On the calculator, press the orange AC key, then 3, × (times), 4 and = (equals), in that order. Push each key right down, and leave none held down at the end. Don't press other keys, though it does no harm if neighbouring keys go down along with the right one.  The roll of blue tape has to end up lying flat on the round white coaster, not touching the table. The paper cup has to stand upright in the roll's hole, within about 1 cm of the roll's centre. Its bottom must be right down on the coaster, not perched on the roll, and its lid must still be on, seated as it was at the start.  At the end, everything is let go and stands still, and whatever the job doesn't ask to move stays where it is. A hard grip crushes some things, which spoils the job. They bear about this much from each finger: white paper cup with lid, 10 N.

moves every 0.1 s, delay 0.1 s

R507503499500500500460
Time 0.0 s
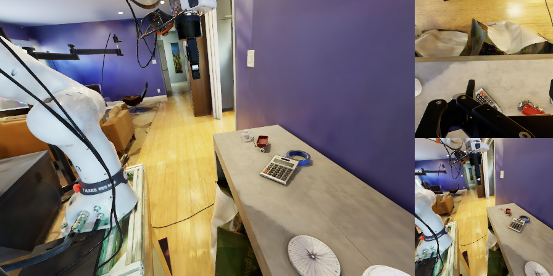C525 R491517395503600495490505599088e379449350

R514507498500500500460
R532519495501505500460
R547529491501510500460
R560544488501517501460
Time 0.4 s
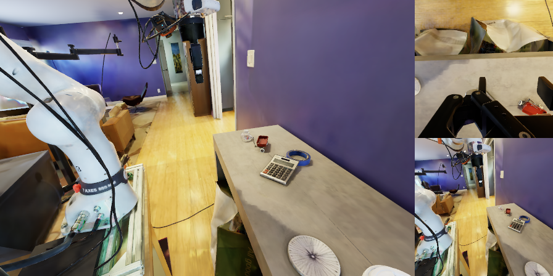C525 R495519395503600496492504600060e383448351

R567554487501522502460
R570561487501525502460
R570564489501527502465
R569565490502528501475
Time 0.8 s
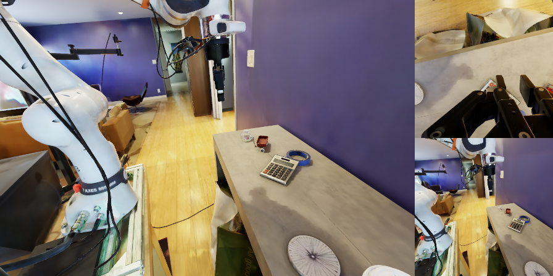C525 R515538390502600499516501599015e402443357

R567566491502528501485
R565568491502528500495
R564569491502527500500
R562571491501526500500
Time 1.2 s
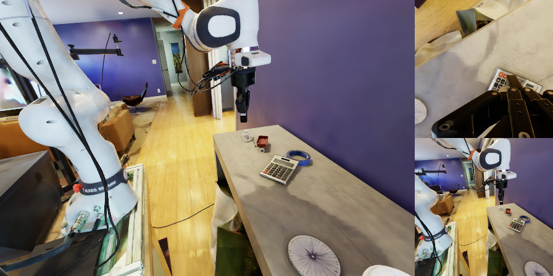C525 R532558387502600502543497590000e425443361

R560573491501525500500
R555572492501522500500
R551570493501520500500
R542561494500514500500
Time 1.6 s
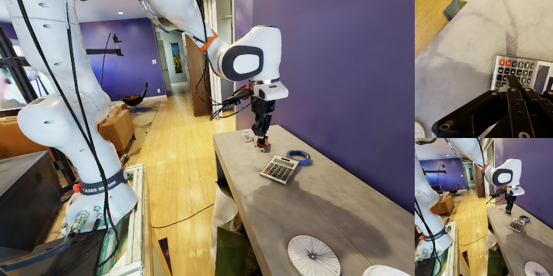C525 R545577385503600504561495579000e444449362

R535553496499509500500
R526539497499505500500
R520527498499503500500
R514515498
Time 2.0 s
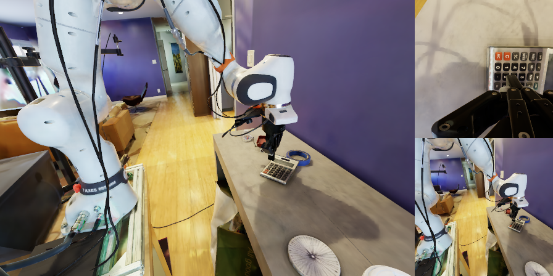C525 R554594384502600505568495573000e459457363

R510506497
R506501497
R504499497
R503500497
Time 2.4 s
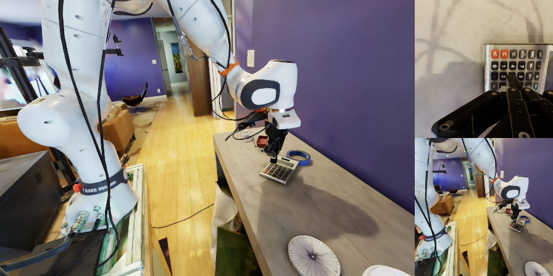C525 R556595384502600505568495573000e462459363

R503500497
R502500497
R502501498
hold
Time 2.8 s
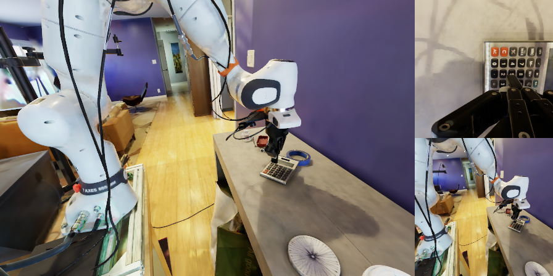C525 R556595383503600504569495573000e462459363

hold
hold
hold
hold
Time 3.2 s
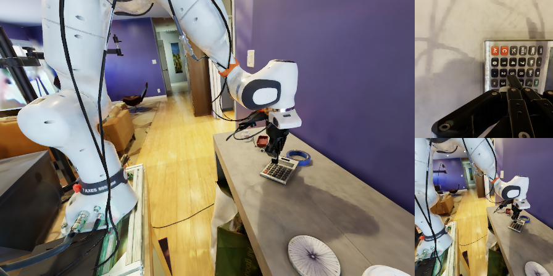C525 R557596383503600503569496572000e463459363

hold
R495503502
R490506504
R482515507
R475523510
R477526510
R482525508
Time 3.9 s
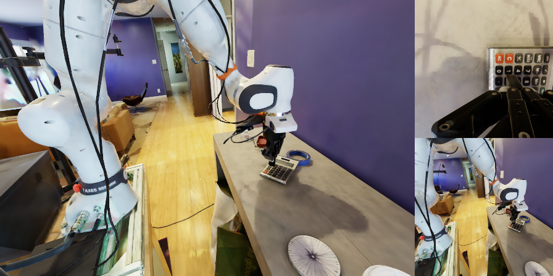C525 R552601385502600503569496572000e464460364

R489519506
R493513503
R495509503
R496507503
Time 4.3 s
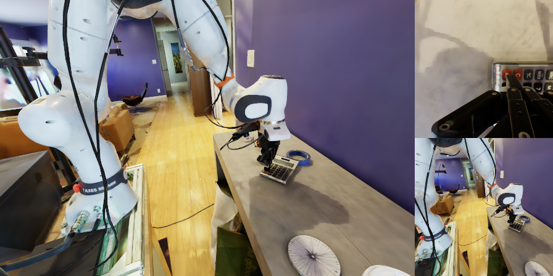C525 R551607385502600504569496572000e466462364

R496506502
R496506502
R497506502
R497507502
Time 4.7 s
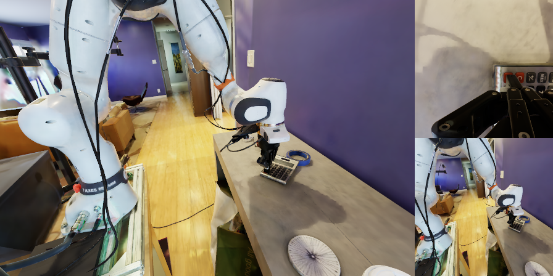C525 R550608385502600504569496572000e466463365

R497508502
R497509502
R497512502
R496514502
R496518502
R496521502
R494506502
R491491502
R507488494
R523485486
R530489481
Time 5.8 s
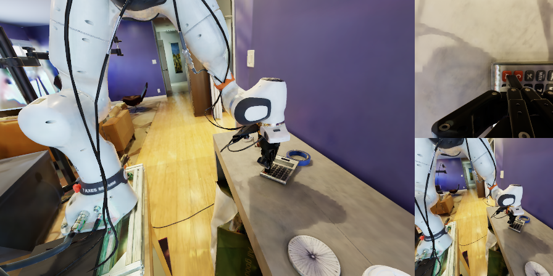C525 R552607385503600504569495572000e467463364

R531495480
R520504486500497502500
R510510494500497502500
R502512499500496502500
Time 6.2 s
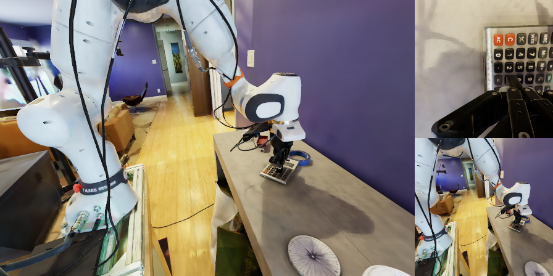C525 R561605379505600503570494571000e468464363

R499511502500496502500
R499508502500496501500
R499506502500497501500
R499506502500497501500
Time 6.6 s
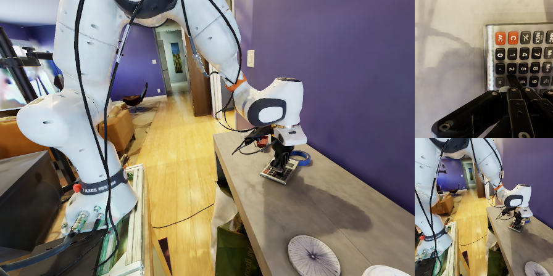C525 R561608379504600503570495571000e471466363

R499507502500497501500
R499509502500497501500
R499511502500497501500
R499514502500497501500
R499518502500497501500
R499517502500497501500
R499517502500497501500
R499517502500497501500
R499517502500497501500
R499517502500497501500
R499517502500497501500
R499517502500497501500
R499517502500497501500
R499504502500497501500
R499490502500497501500
R510487505500497501500
R519484508500497501500
R521490509500497501500
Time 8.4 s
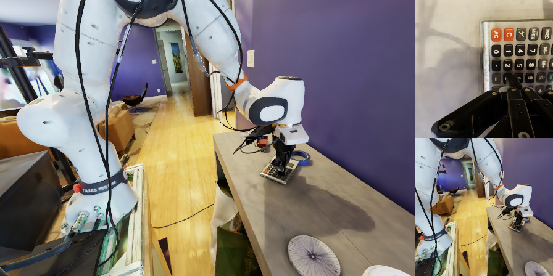C525 R564605379505600503570495571000e471467363

R520499510500497502500
R512508508500497502500
R506513506500497503500
R501513504500497502500
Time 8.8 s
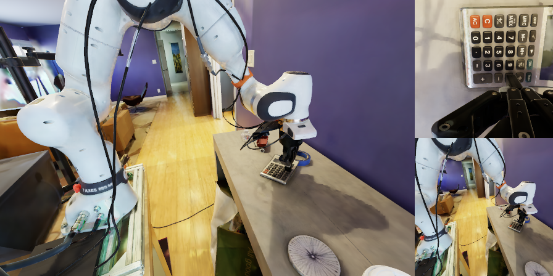C525 R569605381505600503570494571000e473469363

R499511503500497502500
R498508503500497502500
R499506503
R498510502
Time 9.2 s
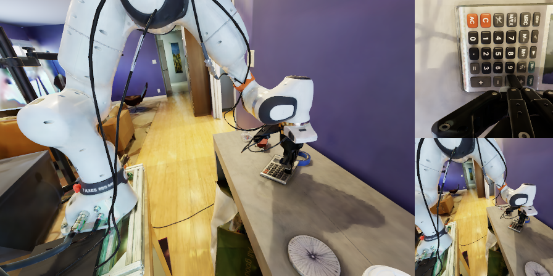C525 R570607381504600503570495571000e474471364

R498513502
R497518502
R497523502
R496507502
R496491503
R478488511
R460486519500497502500
R450490522
R448494521
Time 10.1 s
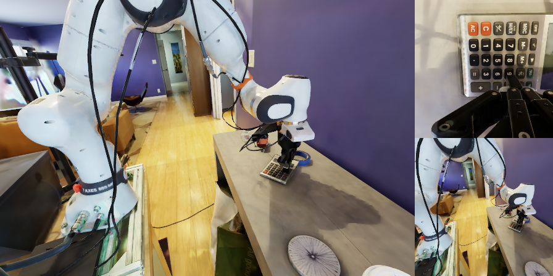C525 R565607385503600503568496573000e473469365

R461498514
R473501506
R483502502
R488503500
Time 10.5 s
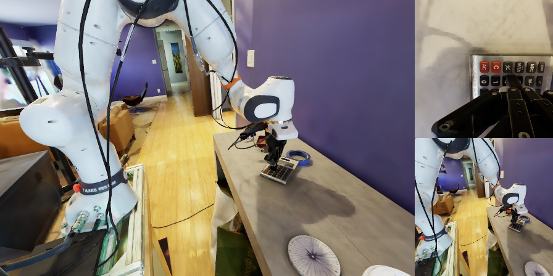C525 R558608388503600503568496573000e470466366

R489504500
R489506500
R489509500
R489512500
R489516500
R489520500
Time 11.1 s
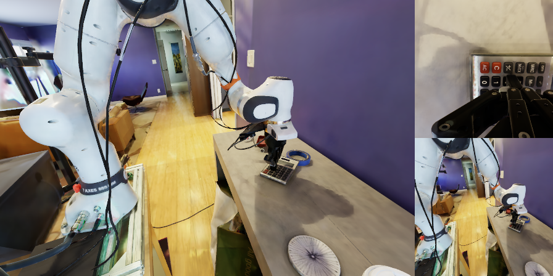C525 R558608388503600503568496573000e469466366

R490505500
R491490500
R494488486
R498486472
R499490466
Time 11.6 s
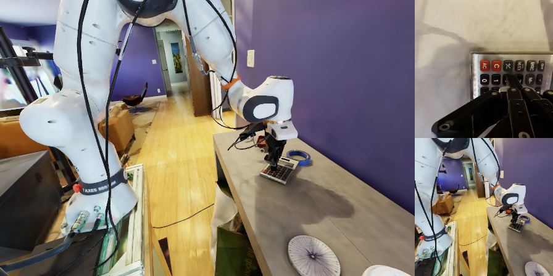C525 R558607387504600503568495573000e469466366

R498496466
R494501478
R492505491
R491507500501498502500
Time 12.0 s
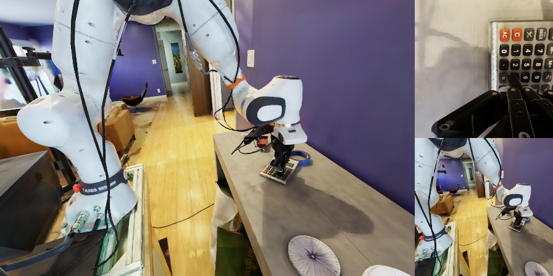C525 R560606377504600502570495572000e470465363

R491508503501498502500
R493507503
R494507503
R495508503
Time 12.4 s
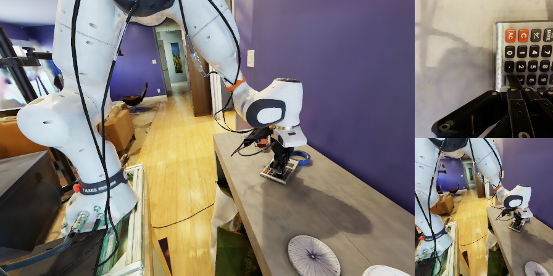C525 R560608377503600502570496572000e470466363

R495510503
R495514503
R495517503
R495517503
R495517503
R495517503
R495517503
R495517503
R495517503
R495517503
R495517503
R495505503
R495493503
R500478510501494501500
R505463516501491501500
R520454536500483502500
R532451552499475502500
R543461566499470503500
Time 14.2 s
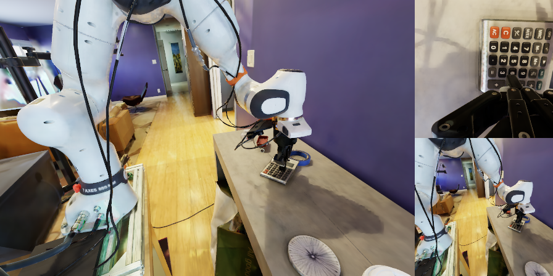C525 R566598384504600502561496579000e470466364

R550473572498467503500
R554491571498468503500
R556505567498469503500
R551516557498473503500
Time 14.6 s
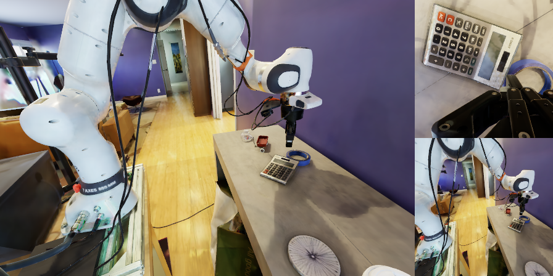C525 R578589402503600501538498592000e473471369

R545520549499477503500
R533521534499484503500
R523519524500490503500
R514512514500493502500
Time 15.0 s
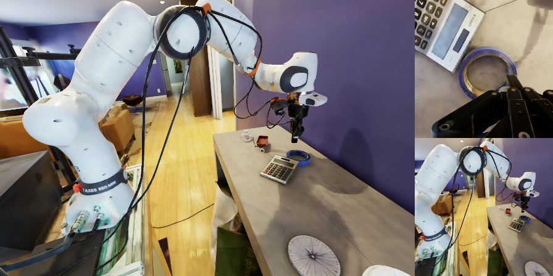C525 R590595415501600499520501598000e483487376

R507506509501495502500
R502500506500495502500
R499498506500495502500
R497497506500495502500
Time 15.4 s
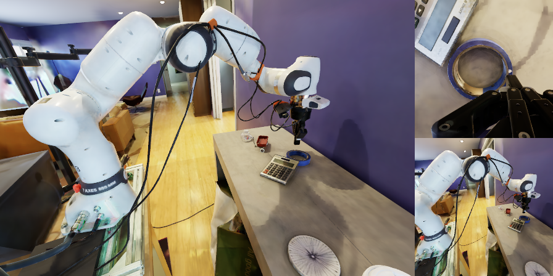C525 R593596416502600499519500598000e485492377

R496498506500496502500
R496500505501497502500
R497501503
R498501502
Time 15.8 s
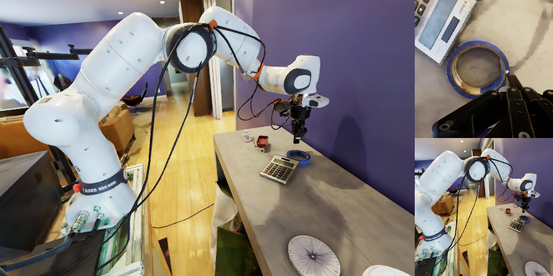C525 R593596417500600499515501599000e485493377

hold
hold
hold
hold
hold
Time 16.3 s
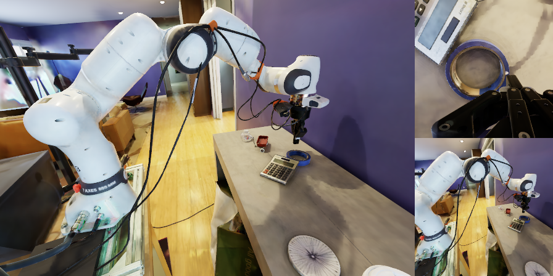C525 R592596418500600499515501599000e485493377

hold
hold
hold
hold
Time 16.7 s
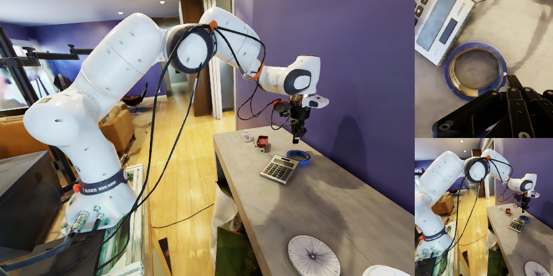C525 R592596418500600500515500599000e485493377

R501502499500500500536
R501505499500500500536
R502513499500500500533
R502520500500500500524
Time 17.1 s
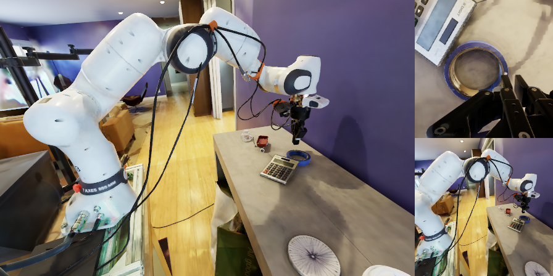C525 R592597418499600500515500599022e486494377

R503527501500500499514
R504531501500500499505
R506529502
R508526502
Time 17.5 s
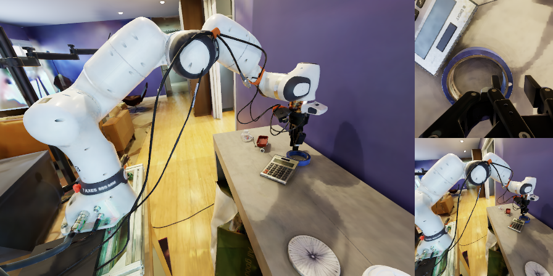C525 R591605417497600500515501599036e487497378

R509519502500500497500
R509513501500500496500
R508507501500499496500
R507503501500499497500
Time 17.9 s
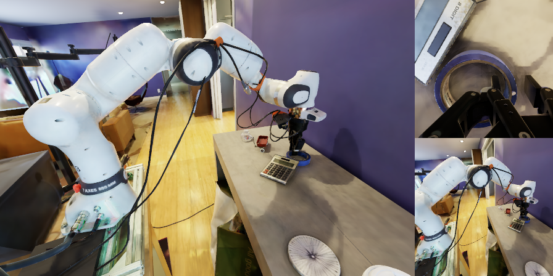C525 R591609418497600500515500599036e488500378

R506502500499500497500
R506502500
R506502500
R505502500
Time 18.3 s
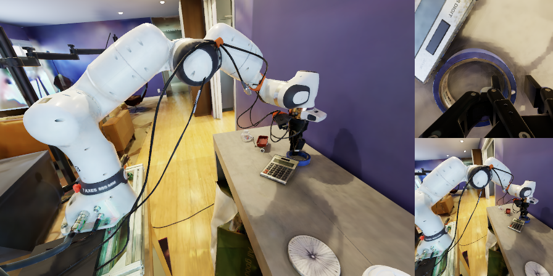C525 R592609418498600500515500599036e488500378

R503502500
R502501501
hold
hold
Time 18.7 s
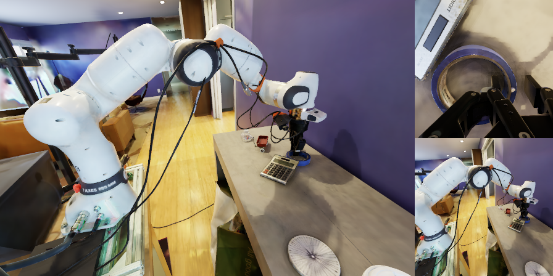C525 R593610418500600500515500599036e488501378

hold
hold
hold
hold
hold
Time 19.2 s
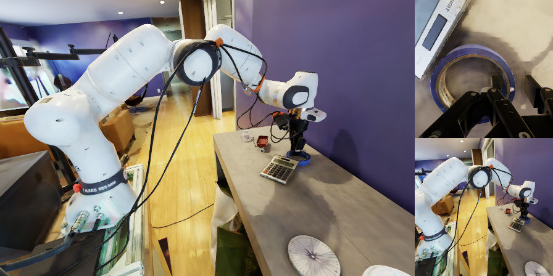C525 R593609418500600500515500599036e488501379

hold
hold
hold
hold
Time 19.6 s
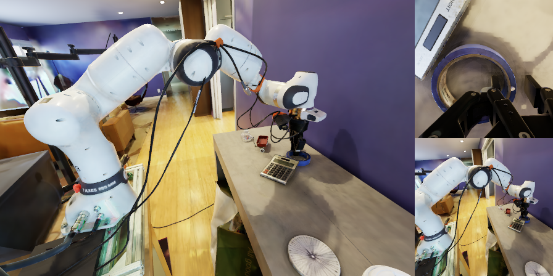C525 R593610418500600499516501599036e488501379

R499500500500499500463
R499500500500499500463
R499500500501500500467
R499500501501500500477
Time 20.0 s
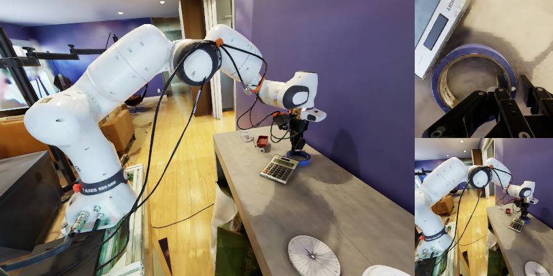C525 R593610418500600499515501599018e488501379

R499500501501500500487
R499500501501500500489
R499500501501500500489
R499500501501500500489
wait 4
R499496501
R499493501
R498479500
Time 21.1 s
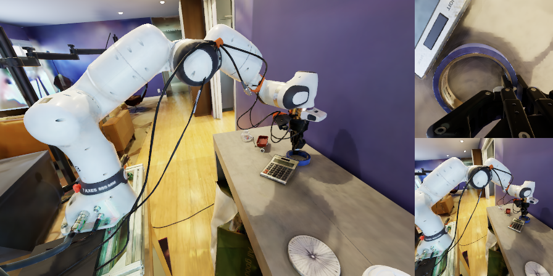C525 R593609418501600500516500599011e488500378

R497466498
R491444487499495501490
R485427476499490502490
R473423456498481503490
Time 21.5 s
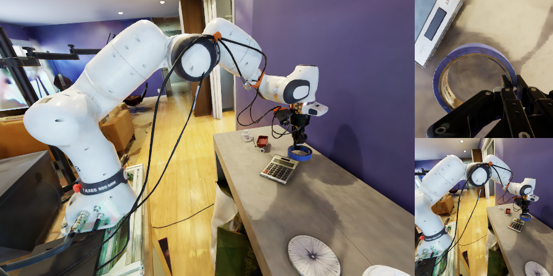C525 R595599418504600501513498599011e485493376

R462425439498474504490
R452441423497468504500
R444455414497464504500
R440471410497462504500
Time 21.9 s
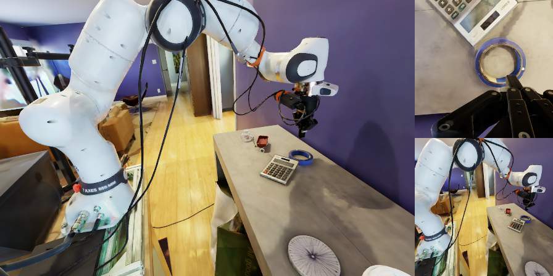C525 R590581403503600502490499599000e480479369

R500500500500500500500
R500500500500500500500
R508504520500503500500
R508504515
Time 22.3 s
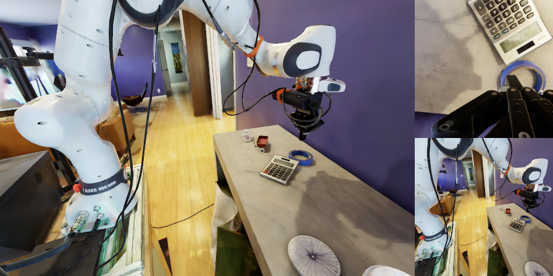C525 R583578392502600501474499597000e473469362

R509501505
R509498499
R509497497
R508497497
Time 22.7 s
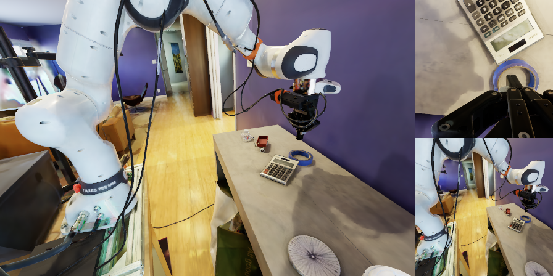C525 R583578394502600502475499597000e474470363

R506498497
R502500498
hold
R498500501
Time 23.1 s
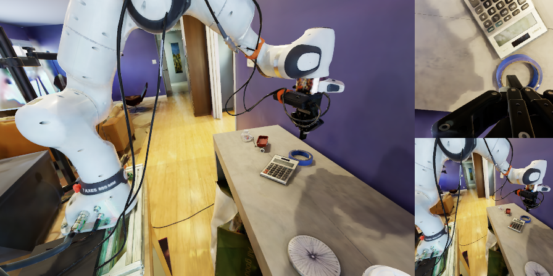C525 R585578393502600501476499597000e475471364

R498499501
R498499500
hold
hold
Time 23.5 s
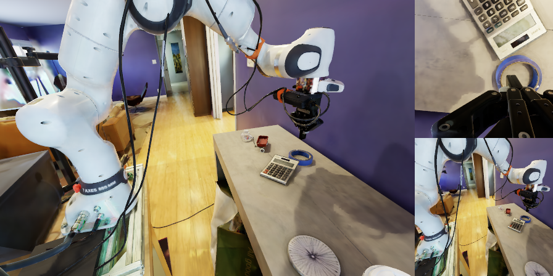C525 R585578394501600500476500597000e475472364

hold
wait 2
R502502507501502500536
R505504513501504500536
R513513529500511500533
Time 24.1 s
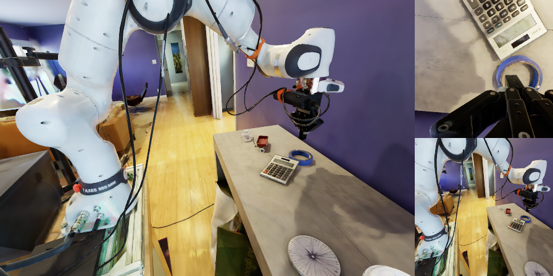C525 R585578394501600501477500597013e476473365

R521522543500517501523
R527533552500523501513
R531541555500527501505
R531547548500525501500
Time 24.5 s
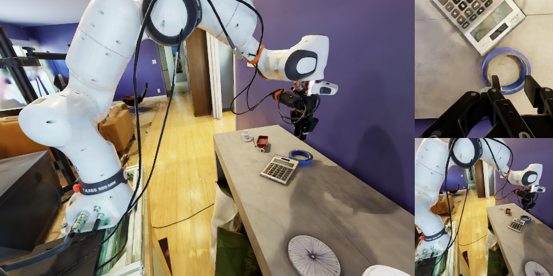C525 R589584408500600500498500600036e481482371

R530549541500522501500
R526545528500514500500
R521539518501508500500
R516531508501504499500
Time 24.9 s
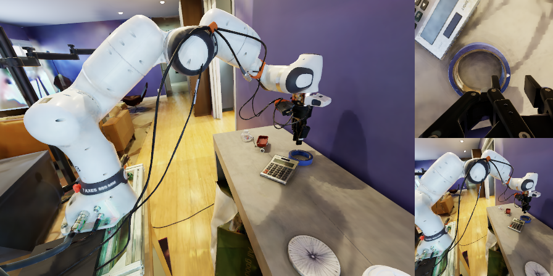C525 R594597418499600499513501599036e486495378

R512524502501503499500
R509520500
R507519500
R507519501
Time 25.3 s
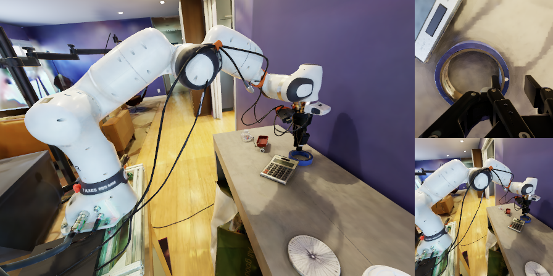C525 R596605419499600499516501599036e488504380

R507519501
R507516502
R507512502
R508508502
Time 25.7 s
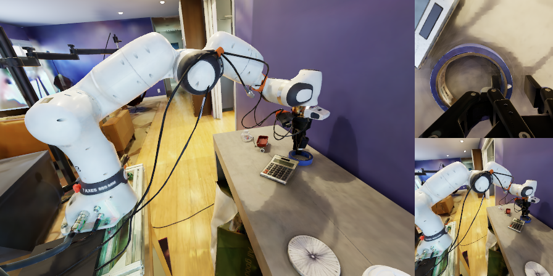C525 R596609419498600499516502599036e489507380

R508505501
R508504501
R507503501
R506504501
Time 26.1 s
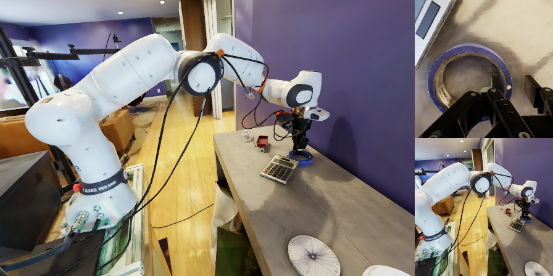C525 R596609419499600499516501599036e489508380

R505504501
R503503500
R502501500
hold
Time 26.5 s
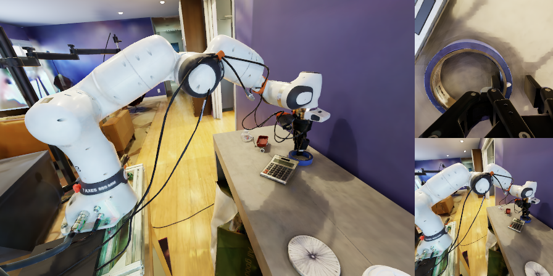C525 R598611419500600500517500599036e489509380

hold
hold
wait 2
R496500498500500501463
R494500496500500501463
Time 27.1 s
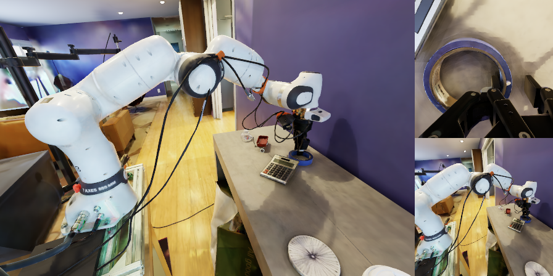C525 R598610419500600500517500599033e489509380

R494500496500500501467
R494500496500500501477
R494495497500500501487
R494491497500499501488
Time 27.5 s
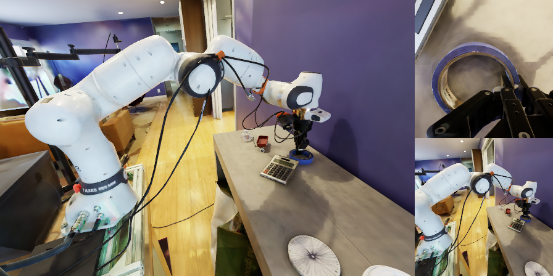C525 R598610419500600500517500598012e489508380

R494480496500499501488
R494470496500499501489
R492450493500498501490
R489435489500497502490
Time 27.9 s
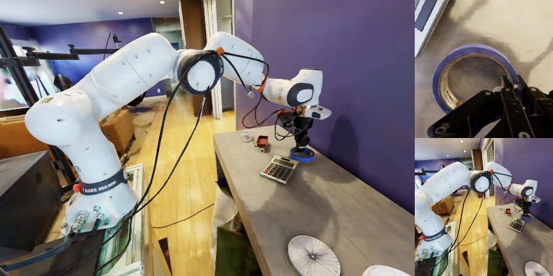C525 R599606419501600500517500599011e489505380

R481420479499492503490
R475412471499487503490
R467413459499480504490
R460417452499476504490
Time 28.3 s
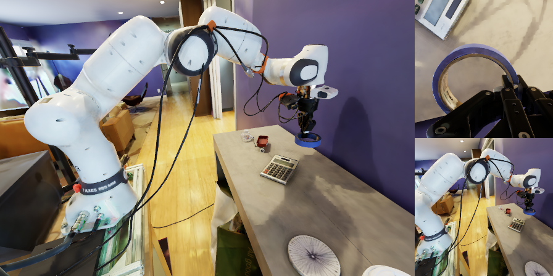C525 R599581413504600499510500600011e484490376

R452426443500472505490
R447434437500469505490
R442446431499466504490
R440454427499464503490
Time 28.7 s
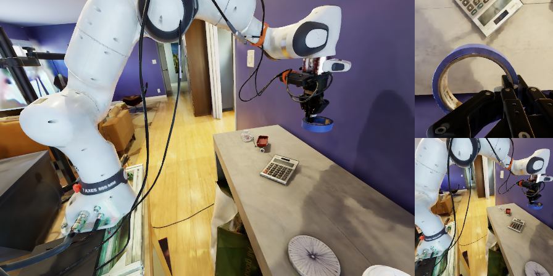C525 R591560396502600500483501599011e474472367

R437465425499462503490
R437472424500461502490
R438482424500461501490
R440489424500460500490
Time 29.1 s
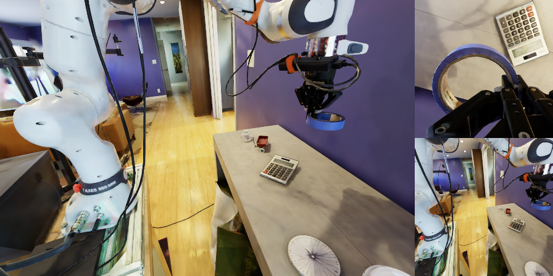C525 R578552374500600500454500589011e462459359

R442499425500460500490
R444506426500460499490
R446516428500461499490
R448522429500462499490
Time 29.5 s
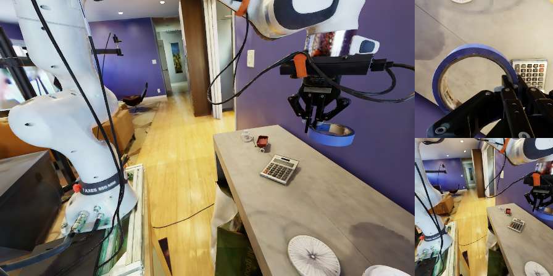C525 R562553346499600500422499563011e449451353

R452532433500464498490
R455539437500466498490
R460549445500469498490
R464556451500471498490
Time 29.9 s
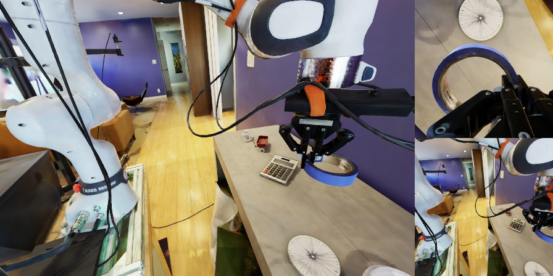C525 R548566324499600500407499535011e445449349

R473562463500477499490
R481567471500483499490
R490563483500488499490
R496557490500491499490
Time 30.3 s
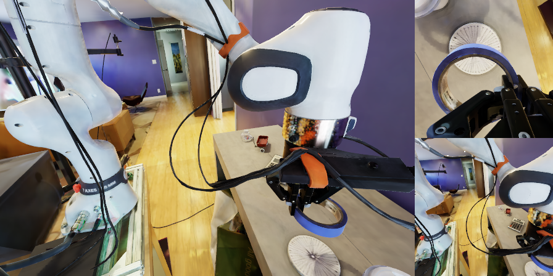C525 R540583314499600500402499522011e447451345

R501542496500493499490
R503529498500494499490
R504514499499494499490
R505504499499494499490
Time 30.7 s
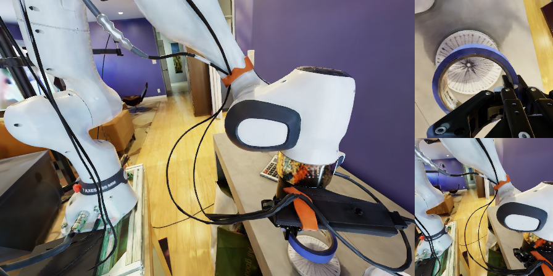C525 R538597312499600500402499520011e454455341

R505498499499494499490
R505496499499494499490
R505496499499494499490
R505496499499494499490
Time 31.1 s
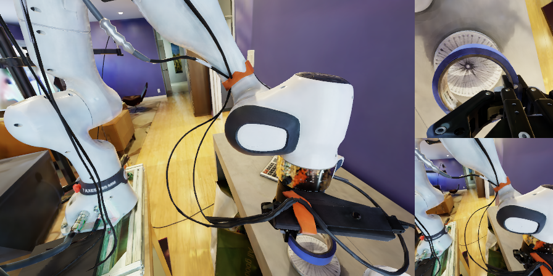C525 R538598312499600500402499519011e455456341

R504497500499495499490
R503498500499497499490
R502499501
R500499500
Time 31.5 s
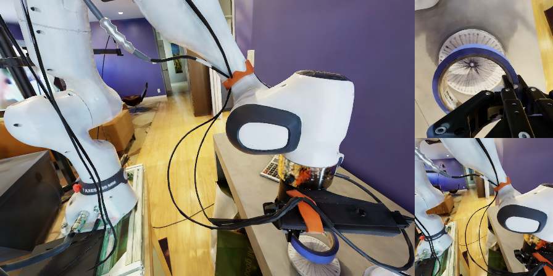C525 R540598312500600500401500515011e455456341

hold
hold
hold
hold
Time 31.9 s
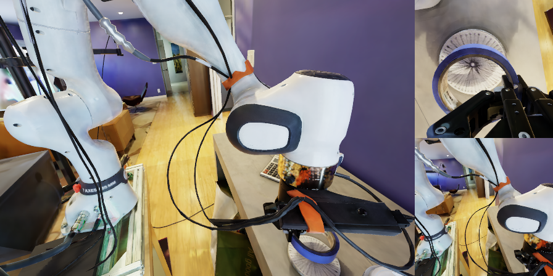C525 R540598311501600499401501515011e456456340

hold
R501503498
R502508496
R503515494
R504523493
R504527494
R504527496
R504523497
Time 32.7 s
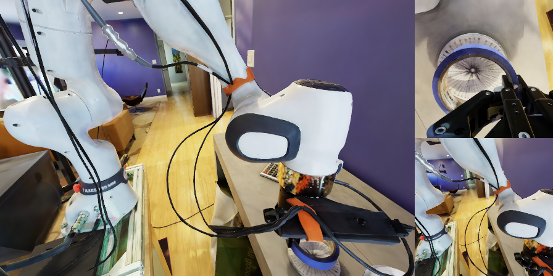C525 R540603310501600499401501515011e458458339

R504518497
R504513497
R504510497
R504508497
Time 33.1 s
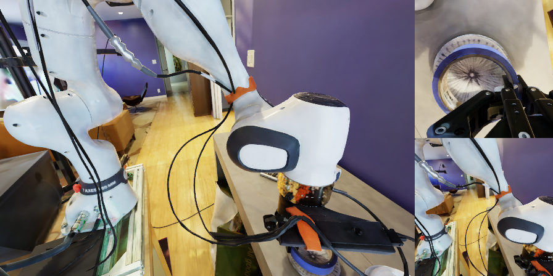C525 R540606311501600500401501515011e460460338

R503507497
R503506497
R503506497
R503506497
R502506497
R502506497
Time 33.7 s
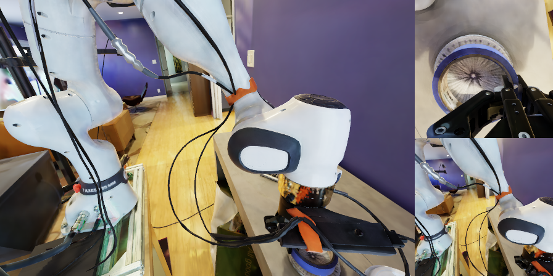C525 R540607310501600500401501515011e461461338

R501504498
R501502498
hold
hold
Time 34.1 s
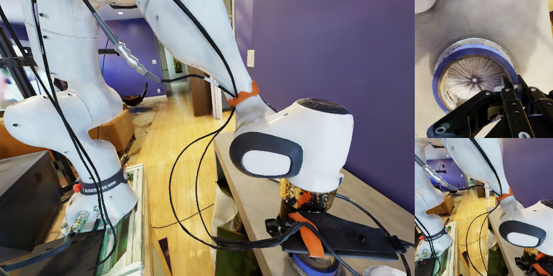C525 R541608309500600500401500515011e462461337

hold
R500499502
R499499502
hold
hold
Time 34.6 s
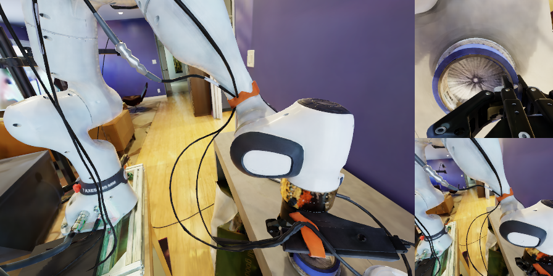C525 R541608310500600499401501515011e462462337

hold
hold
R499498500500500500540
R499498500500500500540
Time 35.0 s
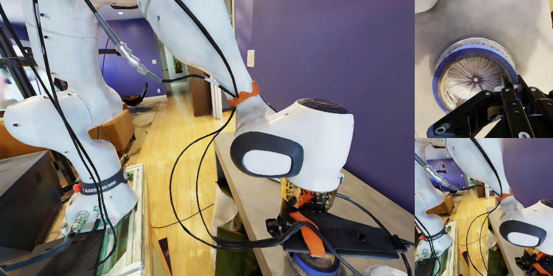C525 R541608310500600499401500515011e462462337

R499496500500500500540
R499494501500500500540
R499486501500500500540
R498478501501500501540
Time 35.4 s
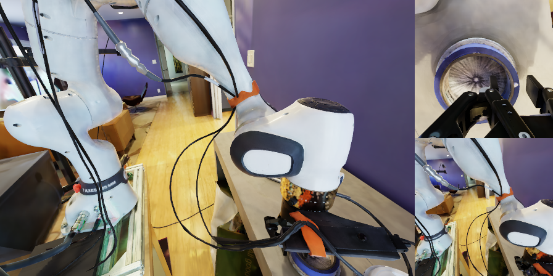C525 R541607309501600499401501515049e461461338

R498462500501500501538
R498448500501500502529
R503436496489495503519
R508429492478489503510
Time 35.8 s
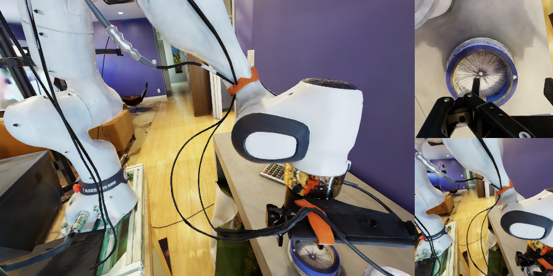C525 R543598308501600497401501514082e457458340

R511439490468486503500
R512452491463486502500
R512468488461486500500
R513479485460486498500
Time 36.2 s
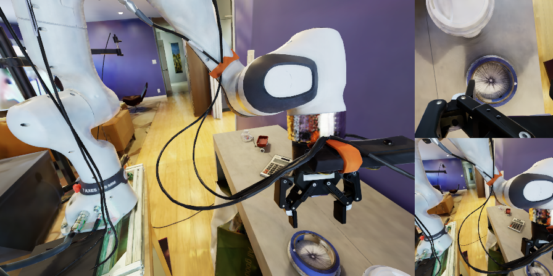C525 R548578304503592460400501493088e451452348

R514487482460486495500
R515491480461486493500
R516497481463487491500
R516501481466487490500
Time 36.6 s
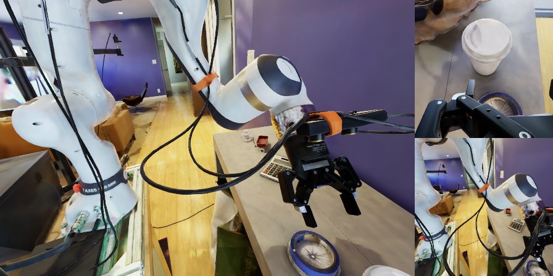C525 R553574299518567428403499475088e454453352

R516506483471489490500
R515509484476491490500
R512512486484495492500
R510513488491498495500
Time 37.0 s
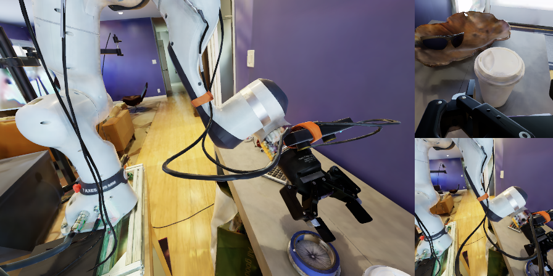C525 R557575294532543416407498464088e459457355

R508509491496500496500
R507503494498500497500
R506501496498501497500
R504500498499501497500
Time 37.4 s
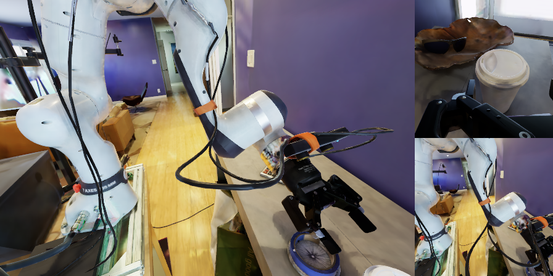C525 R558577292533540415407498463088e463459356

R504501498
R503502499
R503502499
R502502499
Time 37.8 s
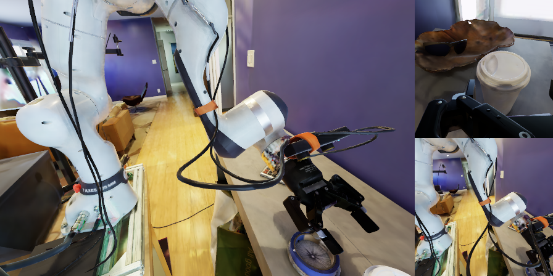C525 R558577292533539414407500463088e463459356

R501501500
hold
hold
hold
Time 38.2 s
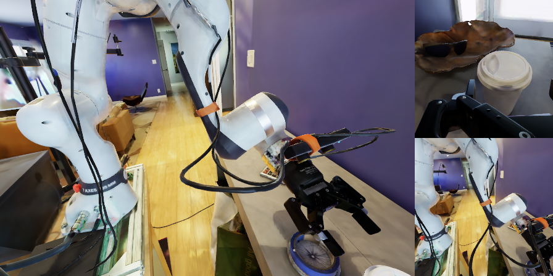C525 R558578292533539414407500464088e464460356

hold
R500506500
R501511500
R502525495
R504536490
R507543481
R510545473
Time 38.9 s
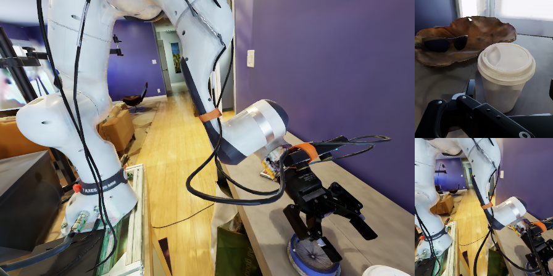C525 R559583291534539414407500463088e467463356

R513541467
R516537464
R516530467
R515525471
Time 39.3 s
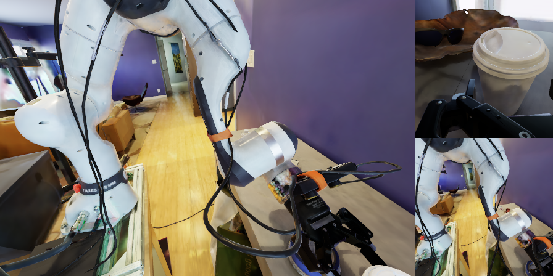C525 R562595281533536413407499464088e476472353

R512519478503499501500
R509514484503499501500
R505511490503499501500
R501508494503499501500
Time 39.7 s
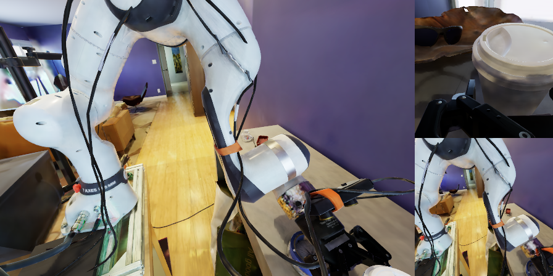C525 R564598276533536413407499464088e479477351

R500507496503500501500
R499506497504500501500
R499505497504500501500
R499506497504500501500
R498506497503500501500
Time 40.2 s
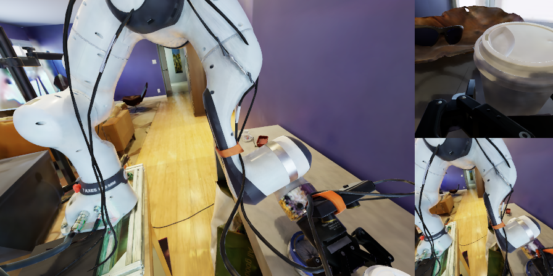C525 R565599276534537413407499463088e480478351

R498504496
R499503498
hold
hold
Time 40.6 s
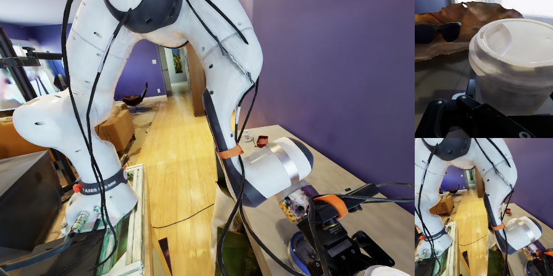C525 R564600275533539414407500464088e480478350

hold
hold
R496498502500500500489
R492496504500500500489
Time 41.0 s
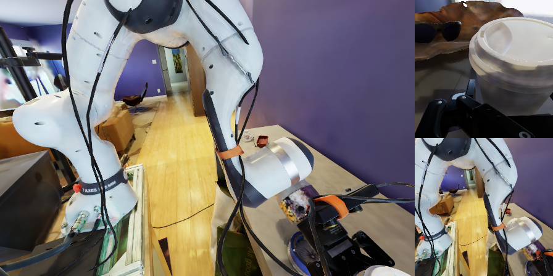C525 R564600275533539414407500464085e480478350

R492492504500500500492
R493488504
R493484504
R493482504
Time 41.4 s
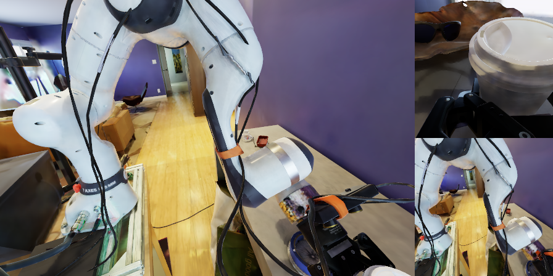C525 R564600275533539414407500464077e479477350

R492480504
R491479504
R491475505
R490471506
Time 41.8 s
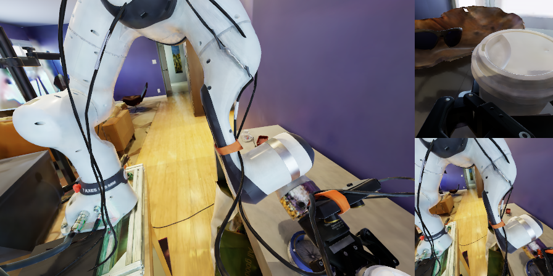C525 R565596275534538414407501464077e478475350

R487465515
R483459524
R476459541
R469461554
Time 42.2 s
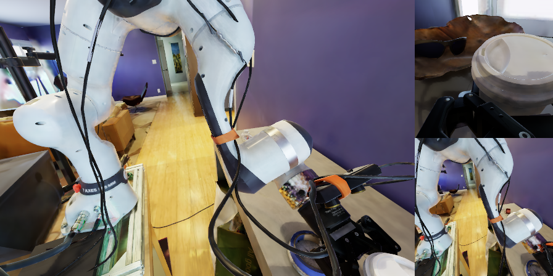C525 R565588279536539415408502462077e473469352

R464471561499502503500
R461480563498502503500
R462492552498502503500
R466500540498503502500
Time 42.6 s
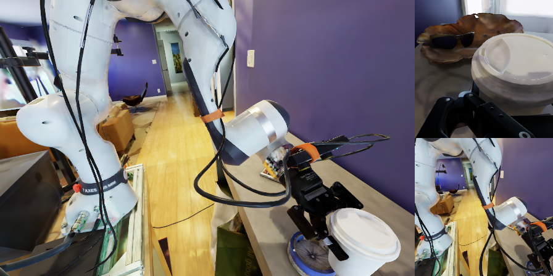C525 R560583296537540416408502461077e467463357

R472503523498504502500
R478504511498504501500
R483500503498504500500
R487497500498504499500
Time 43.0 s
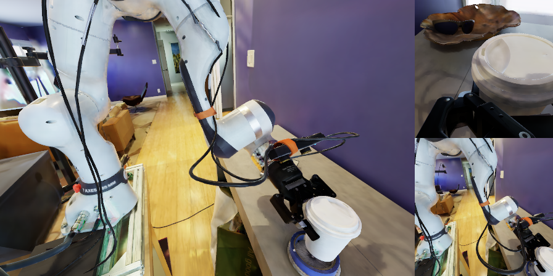C525 R556586304536541416408500460077e466462360

R489496500498504499500
R489495500498504499500
R489495500498504499500
R489495500498504499500
R491496501498503499500
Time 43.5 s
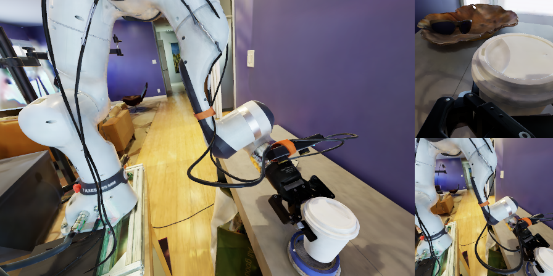C525 R555586304535540415408500462077e466462360

R494496502
R496497502
R498497501
R499497500
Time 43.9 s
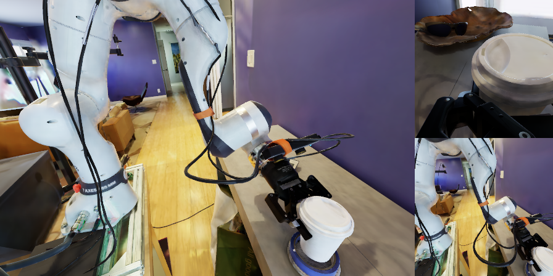C525 R553586305533538414407500464077e466461361

R500497499
R500498499
hold
hold
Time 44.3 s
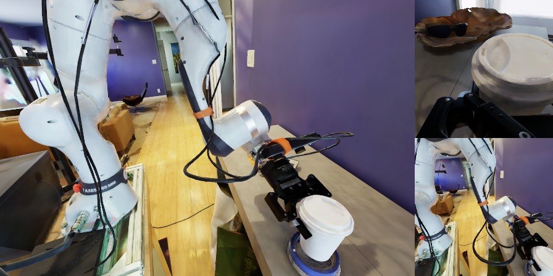C525 R553585305534538414407500464077e465461361

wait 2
R503503499
R505506498
R505510498
R505515498
R506520498
R506523498
R508524499
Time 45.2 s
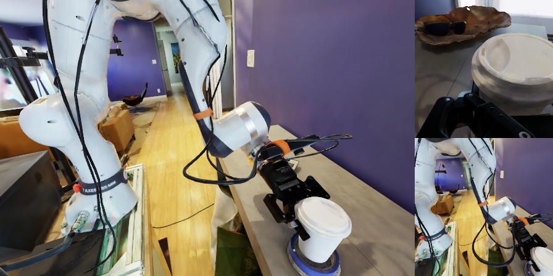C525 R552587304533539414407499464077e466462361

R509523499
R510522499
R511521500
R511518500
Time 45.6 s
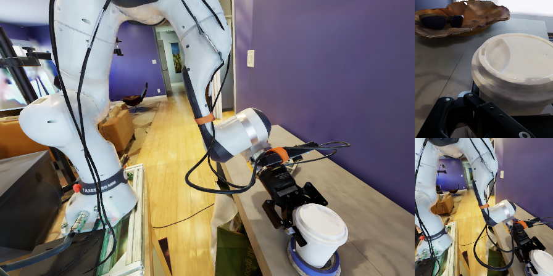C525 R551592304532539414406499465077e469465361

R511516500
R510513500
R509511500
R508509500
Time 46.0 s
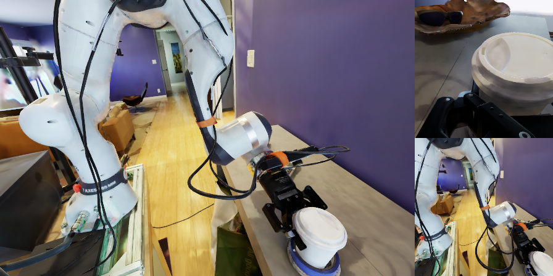C525 R551594304532539414406499465077e470466361

R506508500
R506508500
R506508500
R506508500
R506508500
R506507500
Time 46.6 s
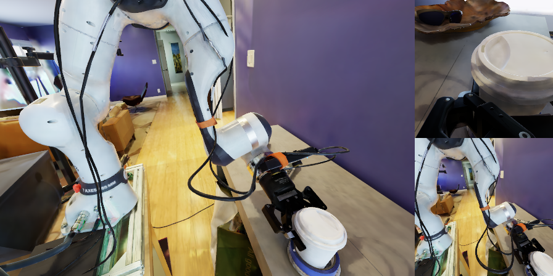C525 R551594304532539414406499465077e471466361

R506505500
R506503500
R504501500
R502500500
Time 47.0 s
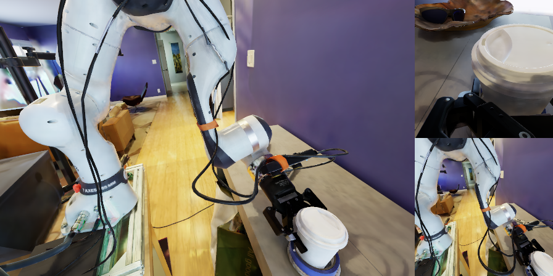C525 R553596304534538414407500464077e472468362

hold
hold
hold
hold
R497499499500500500510
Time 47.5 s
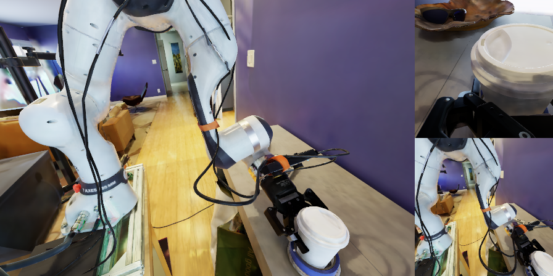C525 R553596304533538414407500464077e472468361

R494499498500500500511
R489498499500500500508
R484497500
R482493509
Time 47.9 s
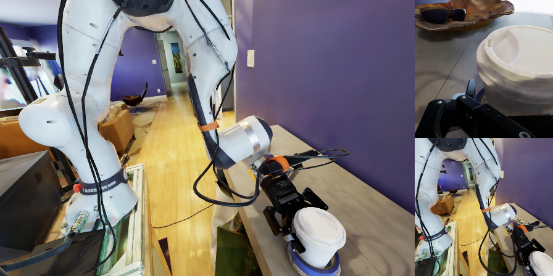C525 R552596304534538414407500464088e472468361

R482488517
R480479528
R477473536
R472467542
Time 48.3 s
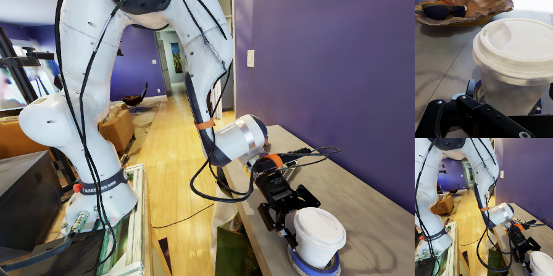C525 R550595310535539415408500462088e469465363

R470464544
R470463539
R471463532499502503500
R475469520499502503500
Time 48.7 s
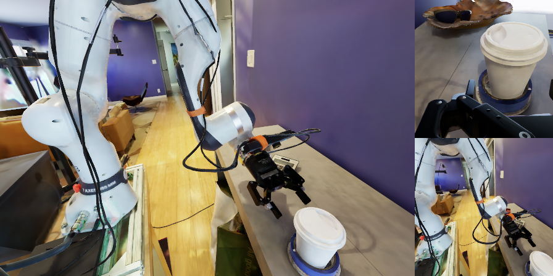C525 R546587323536538415408503462088e463460366

R478474511499502504500
R482482504499502504500
R484488501499502504500
R485491500498502504500
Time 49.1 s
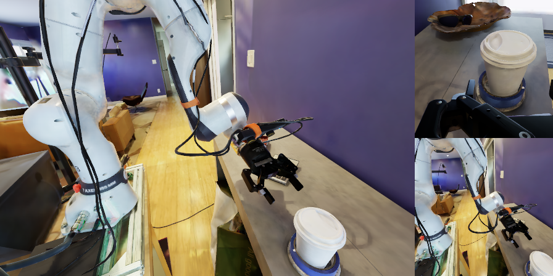C525 R544583326537539415408503461088e458456366

R486493501498502504500
R487493501499502503500
R488493501499502503500
R490493501499502502500
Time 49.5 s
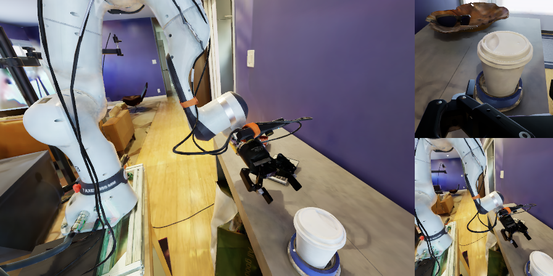C525 R543582326535539415407502462088e458456366

R493494500
R496497499
R499499498
hold
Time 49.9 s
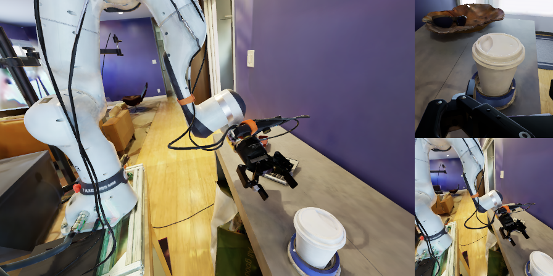C525 R540581326534539414407500463088e456455366

R501501499
R501502500
R502502501
R502502501
R502502501
R501502501
R501502500
R501502500
R501502500
R501502500
R501502500
R501502500
R501502500
R502501500
R502501500
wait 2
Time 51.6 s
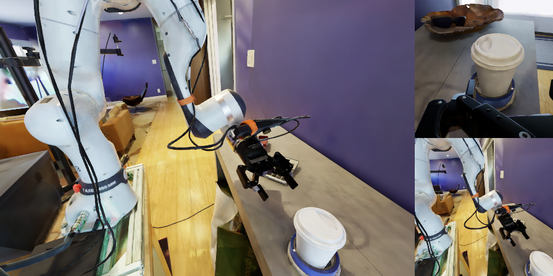C525 R540581326534539414407500463088e456455367

hold
hold
hold
hold
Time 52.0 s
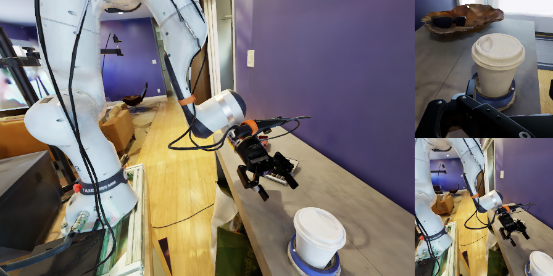C525 R541581326534539414407500463088e456455367

hold
hold
hold
hold
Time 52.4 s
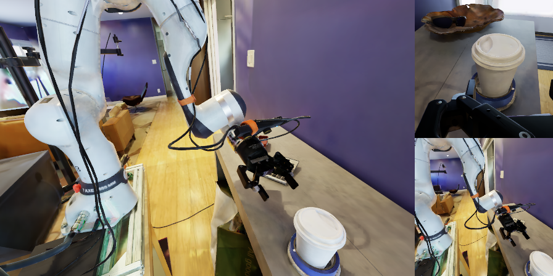C525 R541581326534539414407500463088e456455367

hold
hold
hold
hold
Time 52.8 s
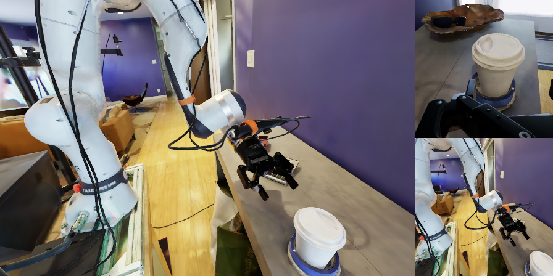C525 R541581326534539414407500463088e456455367

done
